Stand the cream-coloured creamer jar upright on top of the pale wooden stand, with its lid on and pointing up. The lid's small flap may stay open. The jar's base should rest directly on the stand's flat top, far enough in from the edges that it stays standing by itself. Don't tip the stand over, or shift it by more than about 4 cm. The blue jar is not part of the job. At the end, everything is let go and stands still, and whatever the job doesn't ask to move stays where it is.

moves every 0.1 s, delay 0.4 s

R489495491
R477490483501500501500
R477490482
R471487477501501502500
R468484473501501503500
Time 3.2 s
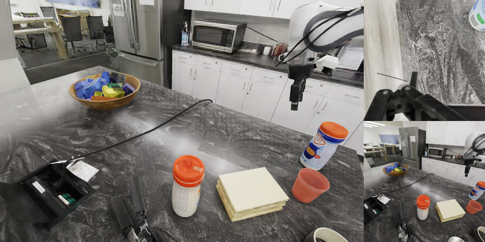C536 R621588399524596483437502423087e672489316

R464481469501502504500
R471482473501502503500
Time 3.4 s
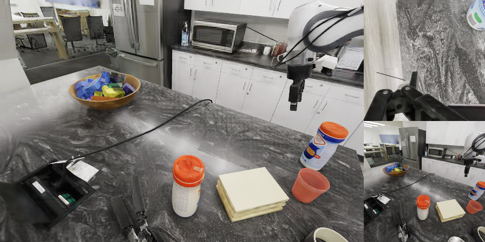C536 R618587397524596484438503422087e672489316

R471482472501502503500
R470482471501502503500
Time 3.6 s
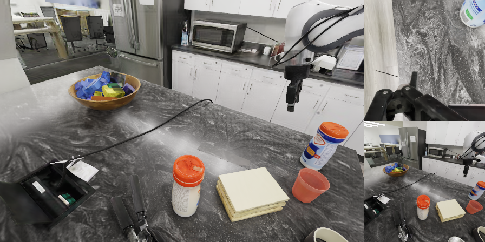C536 R612586393523596485438503422087e672489315

R466482468501502503500
R472484473
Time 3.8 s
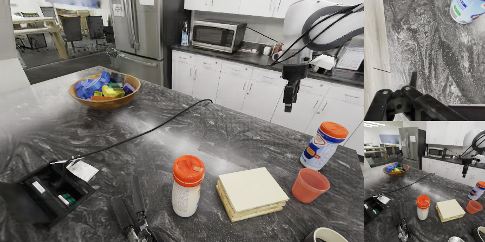C536 R607585389521597486438503422087e672489314

R471484473
R469484472500502502500
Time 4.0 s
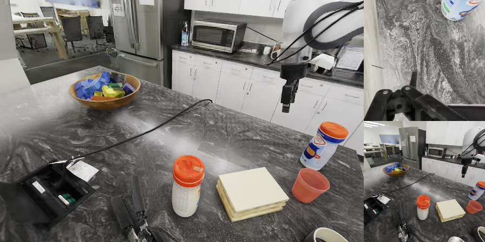C536 R604584387520597487438503422087e673489313

R465484469500502502500
R472486474
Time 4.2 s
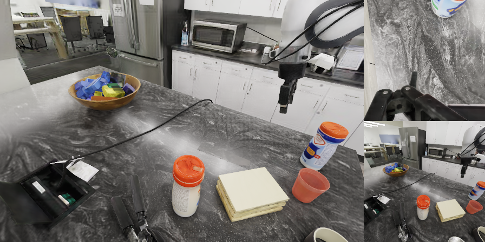C536 R599582383519597488438503422087e673489313

R470486473500502502500
R468487473
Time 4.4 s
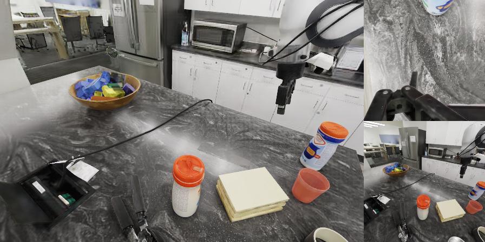C536 R595581380518598489438503422087e673489312

R463486470500502502500
R469488476
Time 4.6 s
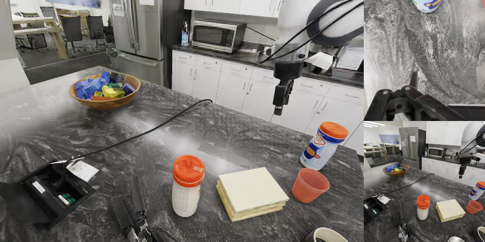C536 R590580376517598490438503422087e673489312

R467490475500501502500
R464491475
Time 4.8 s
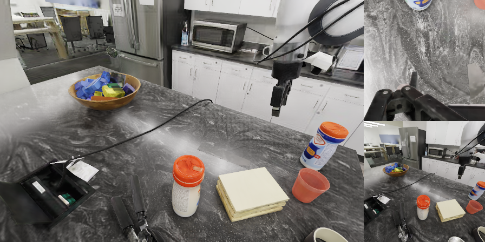C536 R586578372516598490437502422087e672489312

R460491472500502502500
R465492478
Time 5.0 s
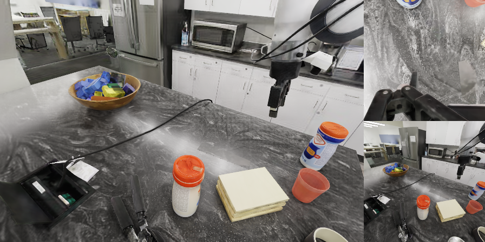C536 R580577367515598491438502422087e672489311

R463493477501502502500
R460493476501502503500
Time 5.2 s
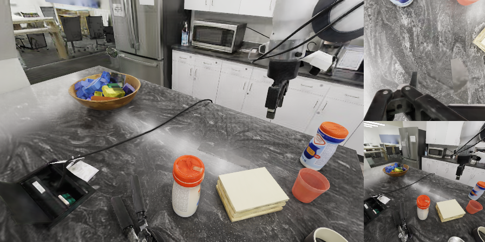C536 R578576364514599491438502422087e671489312

R456492473501502503500
R462493478500502503500
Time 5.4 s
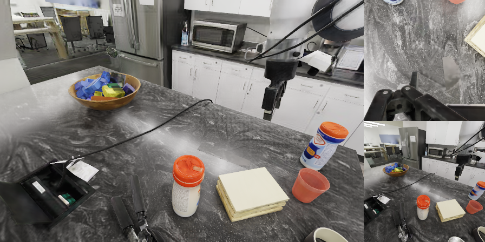C536 R573575360514599492438502422087e669489312

R461493477500501503500
R459494476500502503500
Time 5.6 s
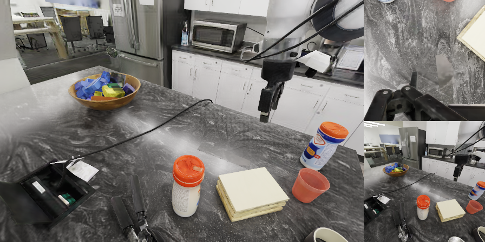C536 R569575357513599493437503422087e668489312

R455494473500502504500
R462495477500502503500
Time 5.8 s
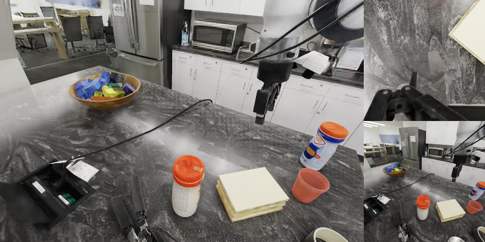C536 R563574352512599494437503422087e666488313

R461495476500501503500
R459494475500502503500
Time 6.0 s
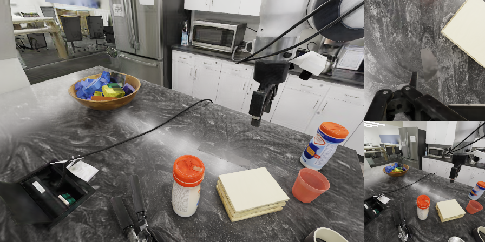C536 R560573350511599494437502422087e664488313

R454494472500502503500
R461494477500502503500
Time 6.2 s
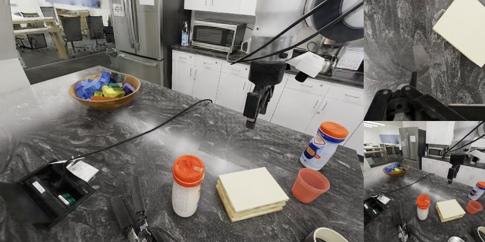C536 R554573346510599495437502422087e662489314

R460495476500501503500
R459496476501501503500
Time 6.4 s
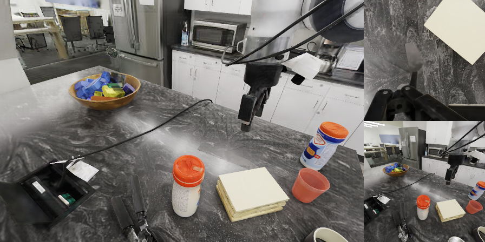C536 R550572343509600495437502422087e659489314

R455495474501501503500
R462496479501501502500
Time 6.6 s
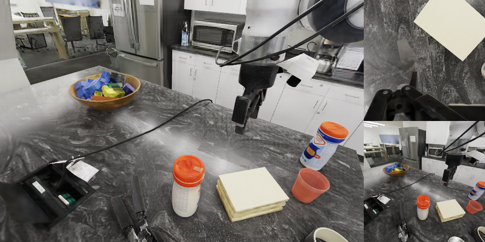C536 R545572338508600496437502422087e657489315

R460497479502501502500
R458497480503501502500
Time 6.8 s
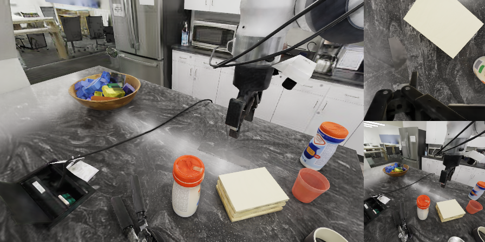C536 R539571334506600496437500422087e653489316

R456497478503501503500
R461498481503501503500
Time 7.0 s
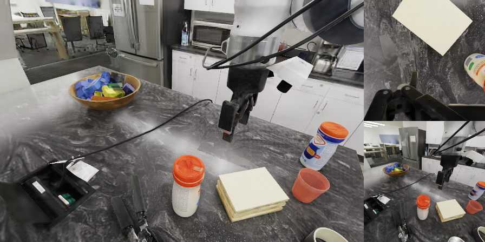C536 R534571330505600495437500422087e650490316

R464499483503501502500
R468499486503501502500
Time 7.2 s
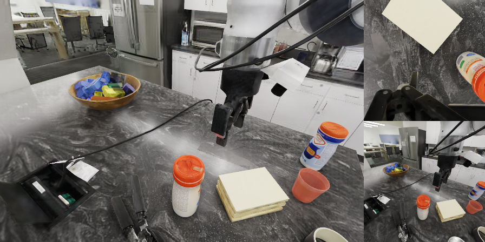C536 R531571327504600496437500422087e647491317

R470499488502501502500
R473498489502501502500
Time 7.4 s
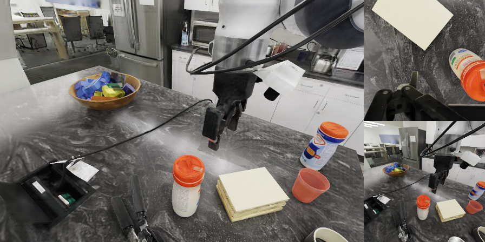C536 R525571323503600497437500422087e643492318

R477498491502501502500
R480498493502501502500
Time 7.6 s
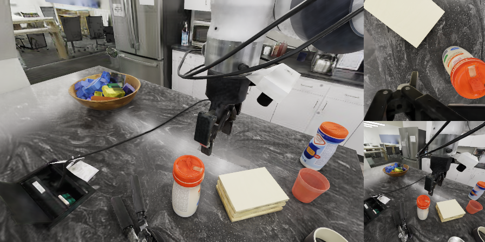C536 R523571321503600498437500422087e641492318

R482498494
R483498495
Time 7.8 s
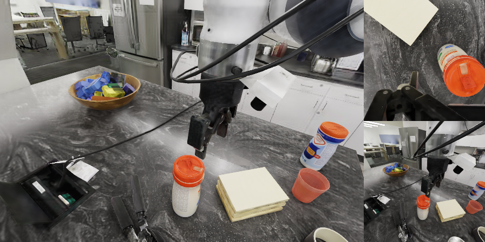C536 R519572318502600498437500422087e638493318

R483498496
R484498495502501502500
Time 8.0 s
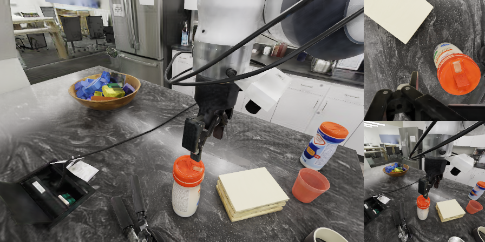C536 R518572317502600498437500422087e637494319

R486498496
R488497498
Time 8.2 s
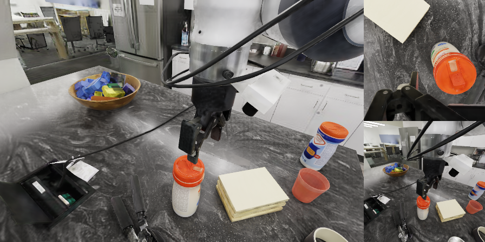C536 R516572316502600498437499422087e635494319

R490497500
R492497501
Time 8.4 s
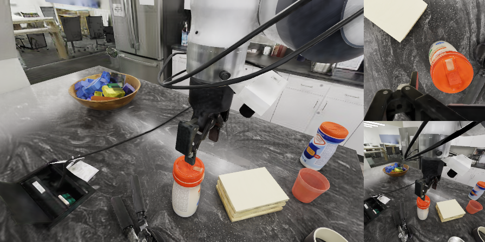C536 R515572316501600498437499422087e634495319

R493497501
R493497501
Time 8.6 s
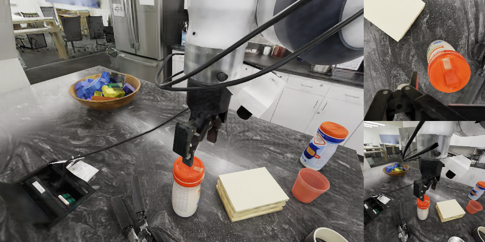C536 R514572315501600498437499422087e634495319

R494497500
R495498499
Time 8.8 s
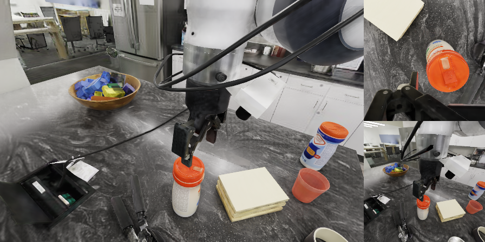C536 R514572315501600498437499422087e633495319

R497500500
hold
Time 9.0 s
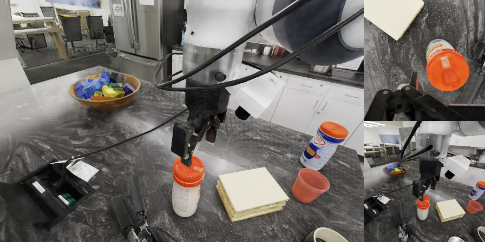C536 R513572315500600499437499423087e633495319

hold
hold
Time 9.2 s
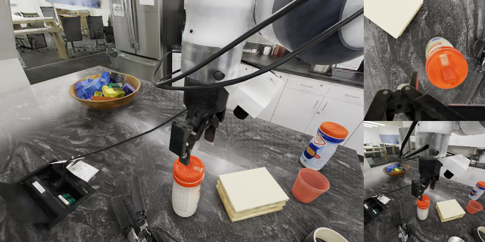C536 R512571315500600500436500423087e633495319

hold
hold
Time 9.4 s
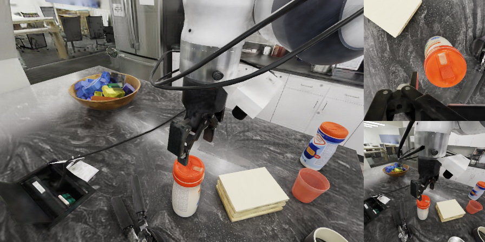C536 R512571315500600500436500423087e632496319

R496510502
R492520505
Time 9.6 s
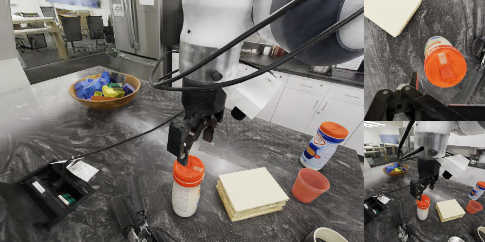C536 R512572315500600500436500423087e632496319

R492532505
R494538504
R498538503
R502527503
R504521503
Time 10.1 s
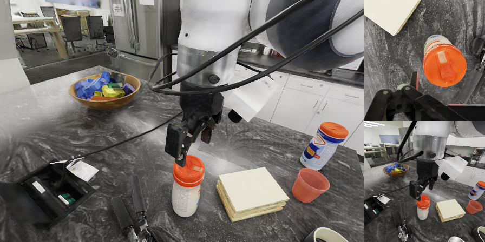C536 R510575316499600500437499423087e630497320

R506516503
R506515503
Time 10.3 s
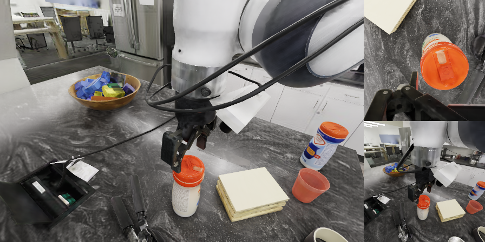C536 R508582316500600499437499423087e628498320

R506515503
R506514503
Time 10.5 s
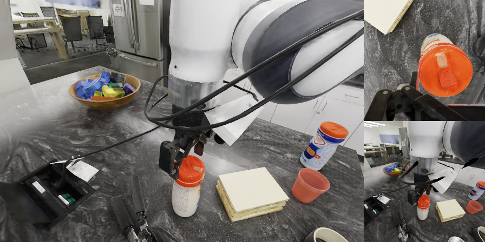C536 R508584316500600499437499423087e627498321

R506514503
R506513503
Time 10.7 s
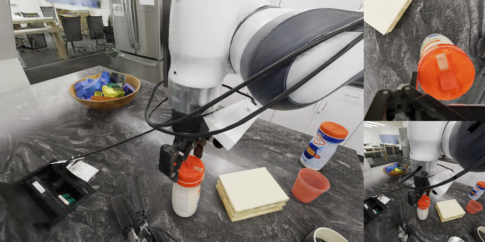C536 R508587316500600499437499423087e627498321

R506513503
R505511503
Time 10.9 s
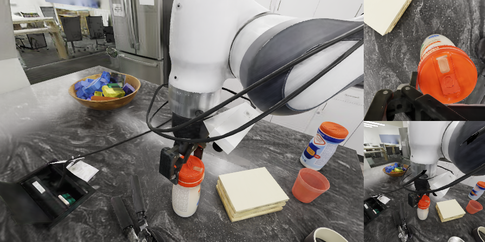C536 R508588316500600499437499423087e627499321

R505508503
R505505503
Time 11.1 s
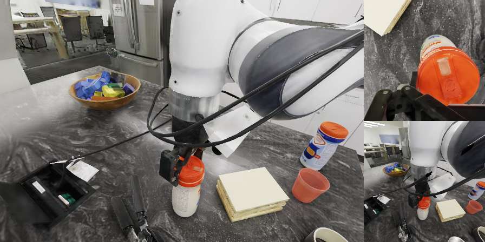C536 R508590316500600499437499423087e626499321

R505503502
R505503502
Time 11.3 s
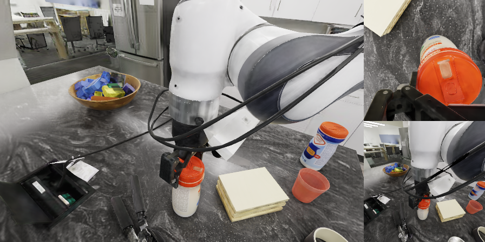C536 R508591316500600499437499423087e626499321

R505502502
R505501502
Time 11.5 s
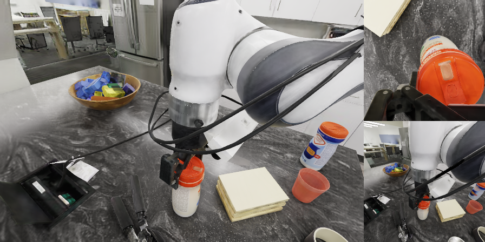C536 R508592316500600499437499423087e626499321

R504499501
R504497500
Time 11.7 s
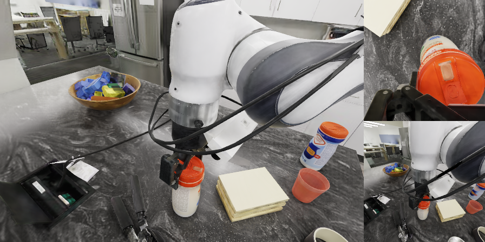C536 R508592316500600499437499423087e626499321

R503496500
R502497499
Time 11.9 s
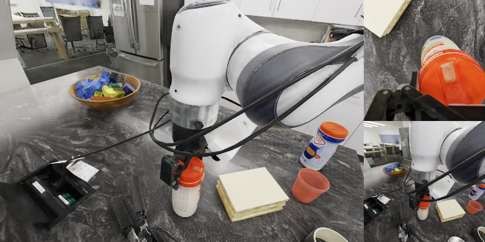C536 R509593316500600499436499423087e626499321

R502498500
hold
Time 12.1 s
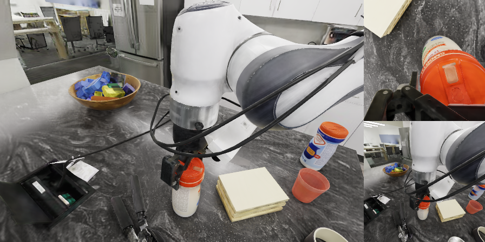C536 R509593316500600499436500423087e626499321

hold
hold
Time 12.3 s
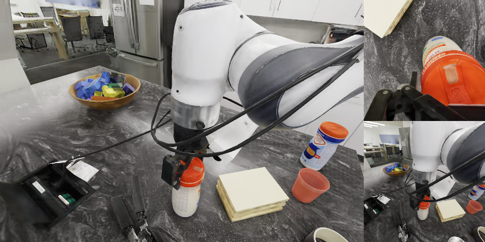C536 R509592316500600500436500423087e627498321

hold
hold
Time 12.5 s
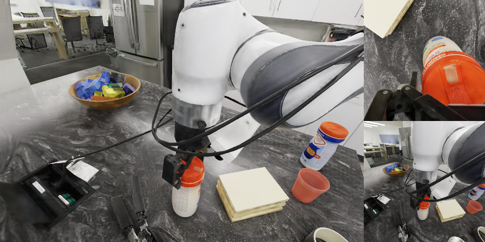C536 R510592316500600500436500423087e627498321

hold
hold
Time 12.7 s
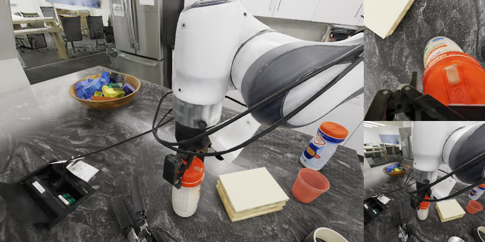C536 R510592317500600500436500423087e627498321

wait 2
R499500499500500500460
R499500499500500500460
R499500499500500500460
R499500499500500499460
R499500499500500499460
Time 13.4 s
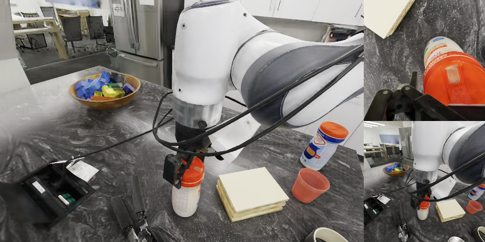C536 R510592317500600500436500423084e627498321

R499500499500500499460
hold
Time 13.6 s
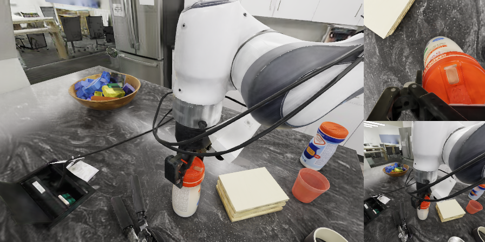C536 R510592317500600500436500423076e627498321

hold
hold
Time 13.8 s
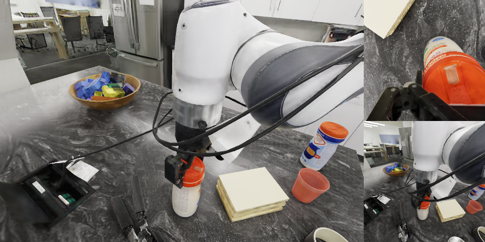C536 R510592317500600500436500423076e627498321

hold
R499492500
R499484500
R500468501
R502454501
R517443503
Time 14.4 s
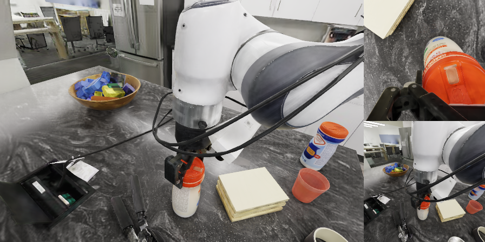C536 R510592316500600500436500423076e627498321

R533438504
R547446504
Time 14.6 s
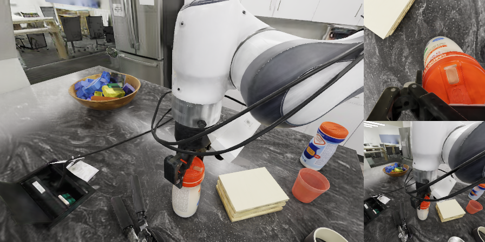C536 R509590316501600500436500423076e627498321

R555456505
R559468507
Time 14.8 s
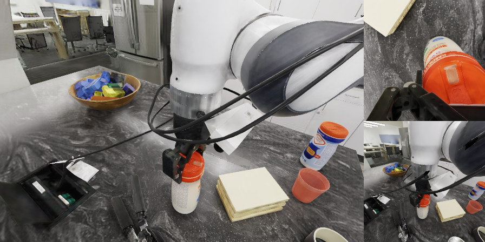C536 R509584317501600501436501423076e628498320

R563480508
R564487509
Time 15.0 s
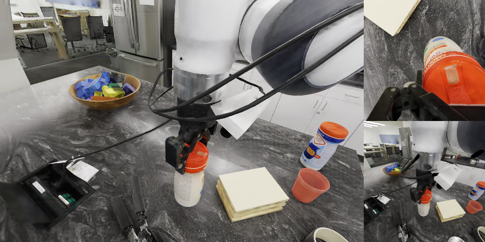C536 R514574317501600501435502424076e634495319

R565490509
R566494508
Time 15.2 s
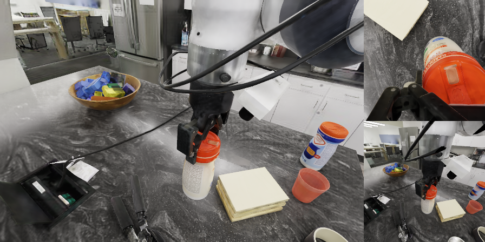C536 R520569317501600501435502424076e640493317

R566496508
R563498507
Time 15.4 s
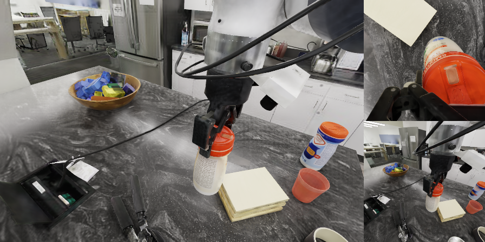C536 R526567318501600501435502424076e645491316

R551499506
R544503505
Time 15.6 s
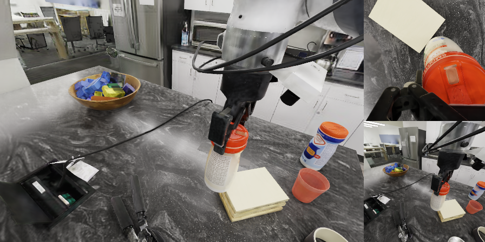C536 R533566319502600501435502424076e652490314

R538507504
R533509504498499502490
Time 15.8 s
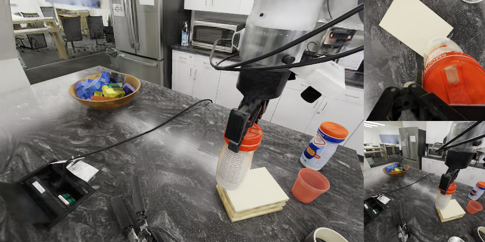C536 R540566320502600501435502424076e659489312

R528509504498499503490
R523507504498499503490
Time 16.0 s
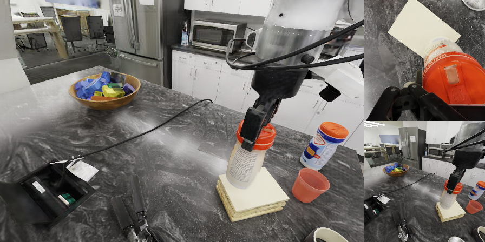C536 R546566321502600502435502424076e664489311

R518505504499499504490
R515504503499498504490
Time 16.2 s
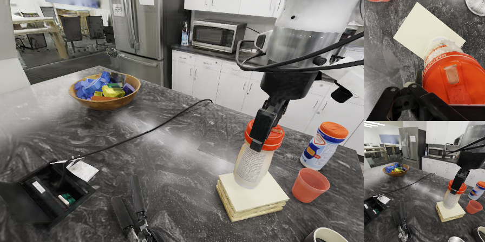C536 R551567321503600501435503424076e668489310

R513504503499498504490
R513504503498498504490
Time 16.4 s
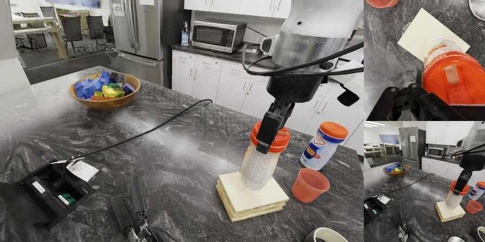C536 R554568321504600501435503424076e670489309

R512504503498499504490
R509503503498499505490
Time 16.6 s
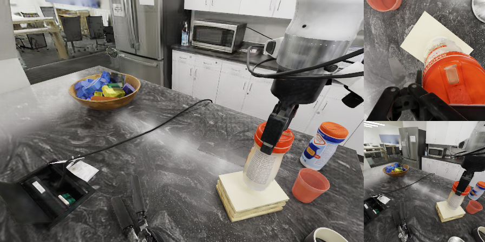C536 R556569322504600501435504424076e672489309

R506502503499499505490
R504501503499498504490
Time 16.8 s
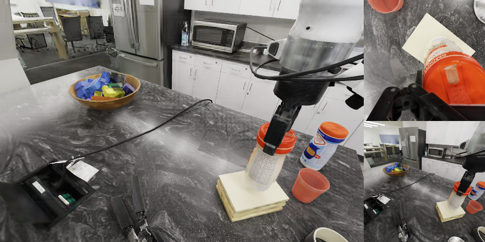C536 R557569322504600501435504424076e674489308

R503501502499498504490
R503500502499498504490
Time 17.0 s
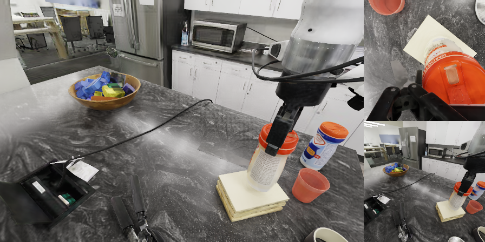C536 R558570322504600501435503424076e675489308

R503501502499499504490
R503500502499499503490
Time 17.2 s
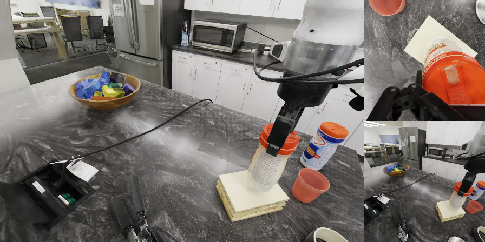C536 R559570322504600501435503424076e675489308

R503500502
R502500501
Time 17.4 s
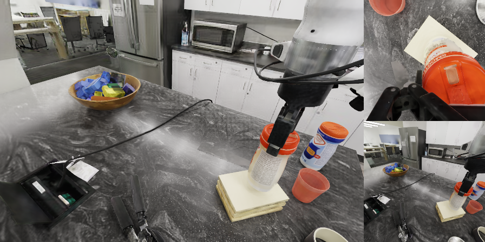C536 R559570322503600501436503424076e676489308

hold
hold
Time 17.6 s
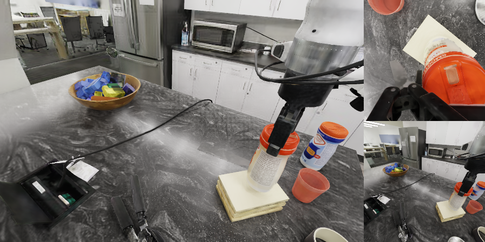C536 R559570322501600500436501423076e677490307

R498500499
R498500499
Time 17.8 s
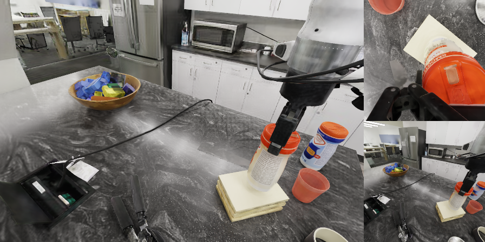C536 R560570323500600500436500423076e678490306

R498500500
R498500500
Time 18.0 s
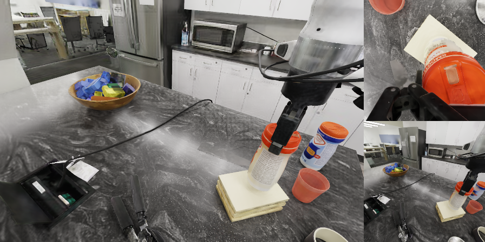C536 R560570323500600500436500423076e679490306

R498500500
R498500500
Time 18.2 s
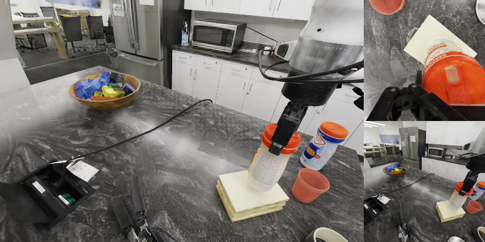C536 R560570322500600500436500423076e679490306

R498500500
R495505501
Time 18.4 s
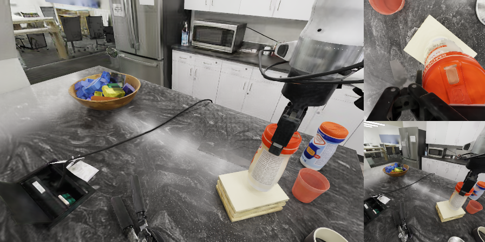C536 R560570322500600500436500423076e678490306

R493509502
R491512502
R492514503
R493513503
R496509502
R498509501
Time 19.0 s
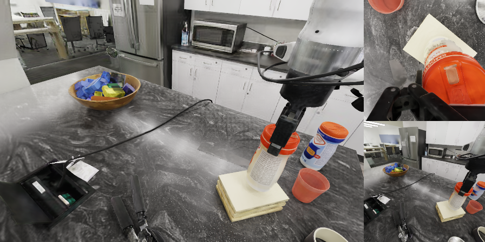C536 R558572323500600500436500423076e677490306

R499509501
R500510501
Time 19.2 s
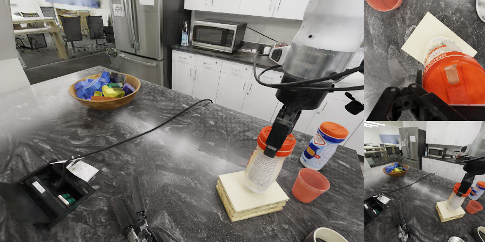C536 R558573323500600500436500423076e676490307

R501509501
R501507501
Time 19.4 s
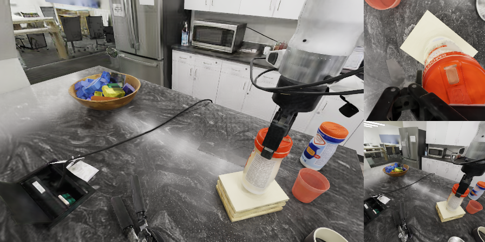C536 R557574323500600499436500423076e675489307

R501505501
R501503501
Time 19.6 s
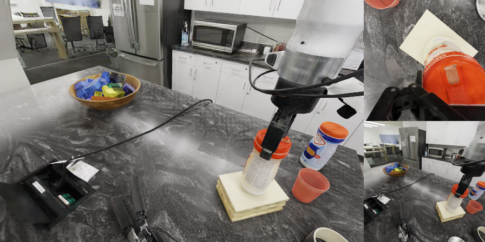C536 R557575323500600499436500423076e675489307

R501503501
R501503501
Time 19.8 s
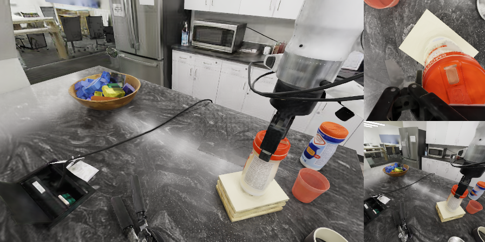C536 R557576323500600499436500423076e674489307

R501503501
R501502501
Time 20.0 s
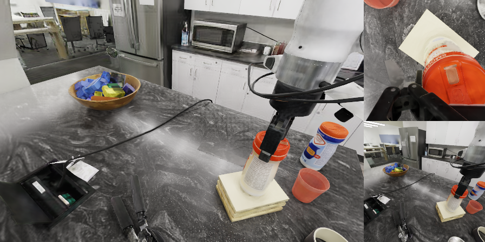C536 R557576323500600499436500423076e674489307

hold
hold
hold
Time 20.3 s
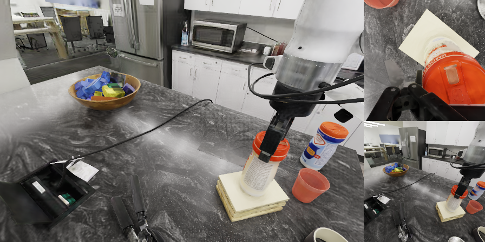C536 R557577323500600499436500423076e674489307

hold
R501499501501500500514
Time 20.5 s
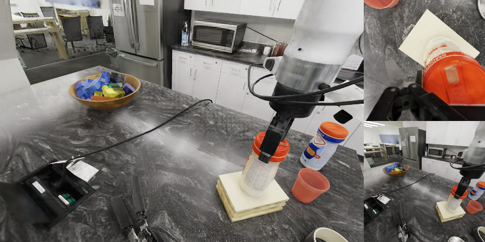C536 R557577323500600499436500423076e674489307

R501499501501500500512
R501499501501500500512
R501499500501500500505
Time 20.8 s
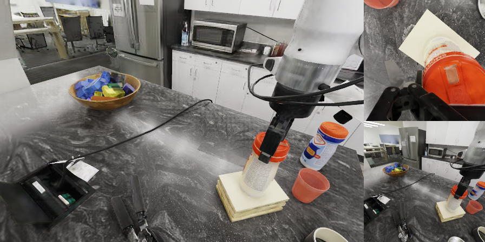C536 R557577323500600499436500423076e674489307

hold
hold
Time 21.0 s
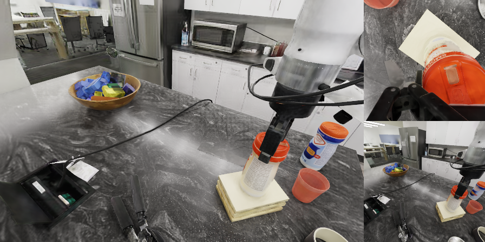C536 R557577323500600499436500423082e674489307

hold
hold
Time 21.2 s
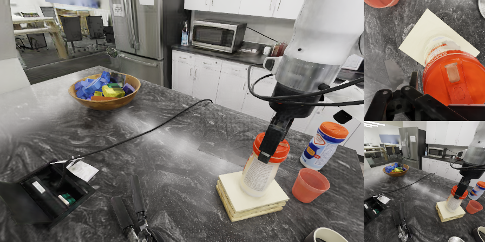C536 R557577323500600500436500423087e674489307

hold
hold
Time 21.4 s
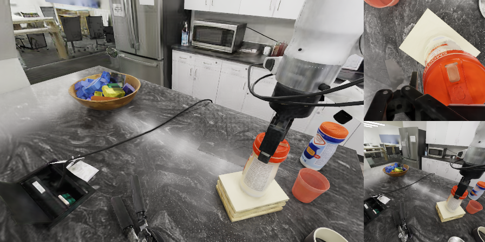C536 R557577323500600500436500423087e674489307

hold
R501484500
R501467500
R501444500
R502427500
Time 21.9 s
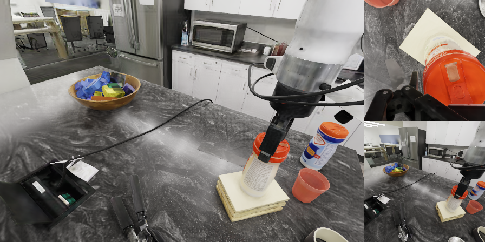C536 R557577323500600500436500423087e675489307

R502441501
R502463502
R502486503498500497500
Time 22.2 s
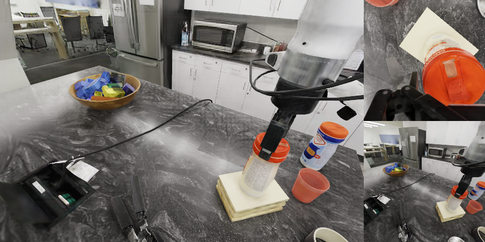C536 R556571323499600501436500423087e676490307

R502498503498500497500
R501501503498500497500
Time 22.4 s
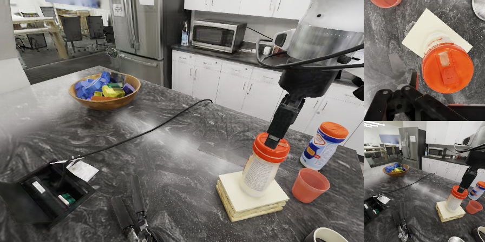C536 R556560323498600501436500423087e677490306

R501501503498500497500
R500501503498500497500
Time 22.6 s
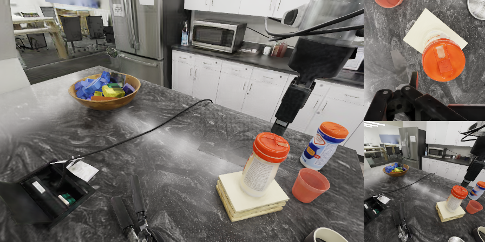C536 R557556322497600502436499423087e678490306

R498500502
R497499500
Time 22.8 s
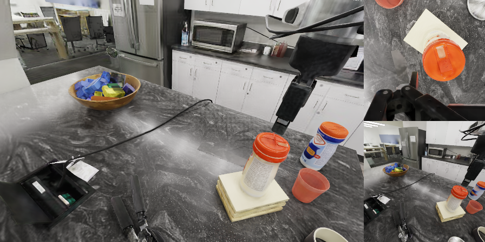C536 R557557323498600501436500423087e678490306

R498498499
R499498499
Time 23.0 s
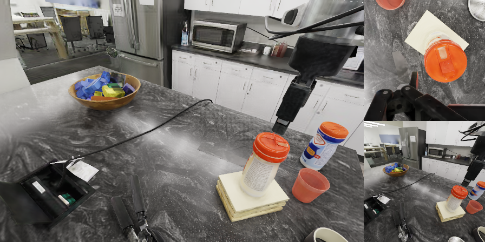C536 R558557323499600501436500423087e677490306

hold
hold
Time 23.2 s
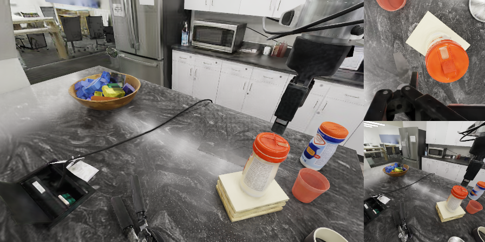C536 R557557324500600500435500424087e676490307

hold
hold
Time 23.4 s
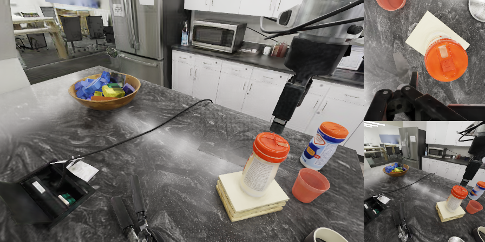C536 R557557324501600500435500424087e675489307

hold
hold
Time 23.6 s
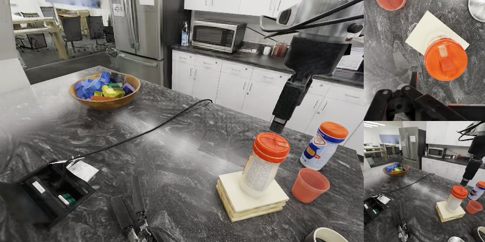C536 R557556324501600500436500423087e675489307

hold
hold
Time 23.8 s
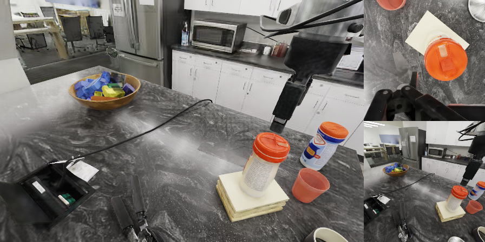C536 R557556324501600500436500423087e675489307

hold
hold
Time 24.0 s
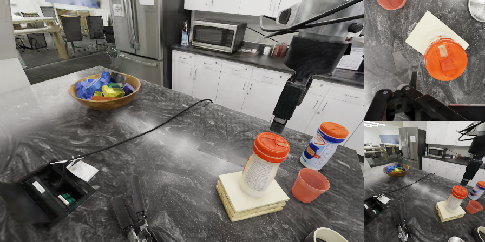C536 R557556324501600500436500423087e675489307

hold
hold
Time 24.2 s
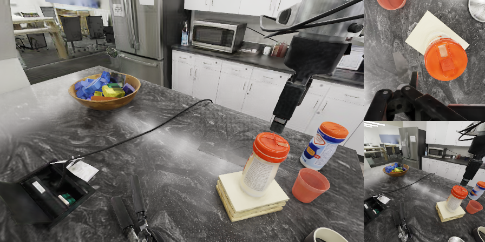C536 R557556324501600500436500423087e675489307

hold
hold
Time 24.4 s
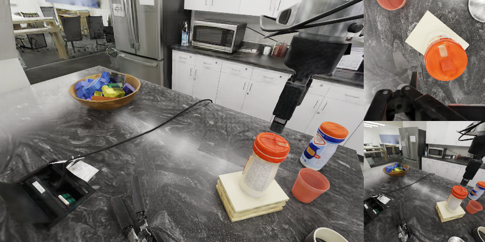C536 R557556324501600500436500423087e675489307

hold
hold
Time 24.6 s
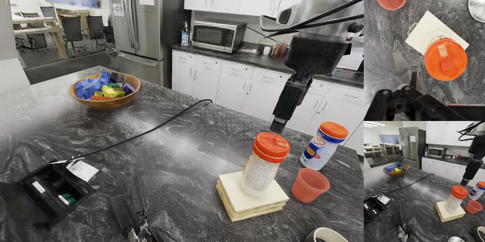C536 R557556324501600500436500423087e675489307

done
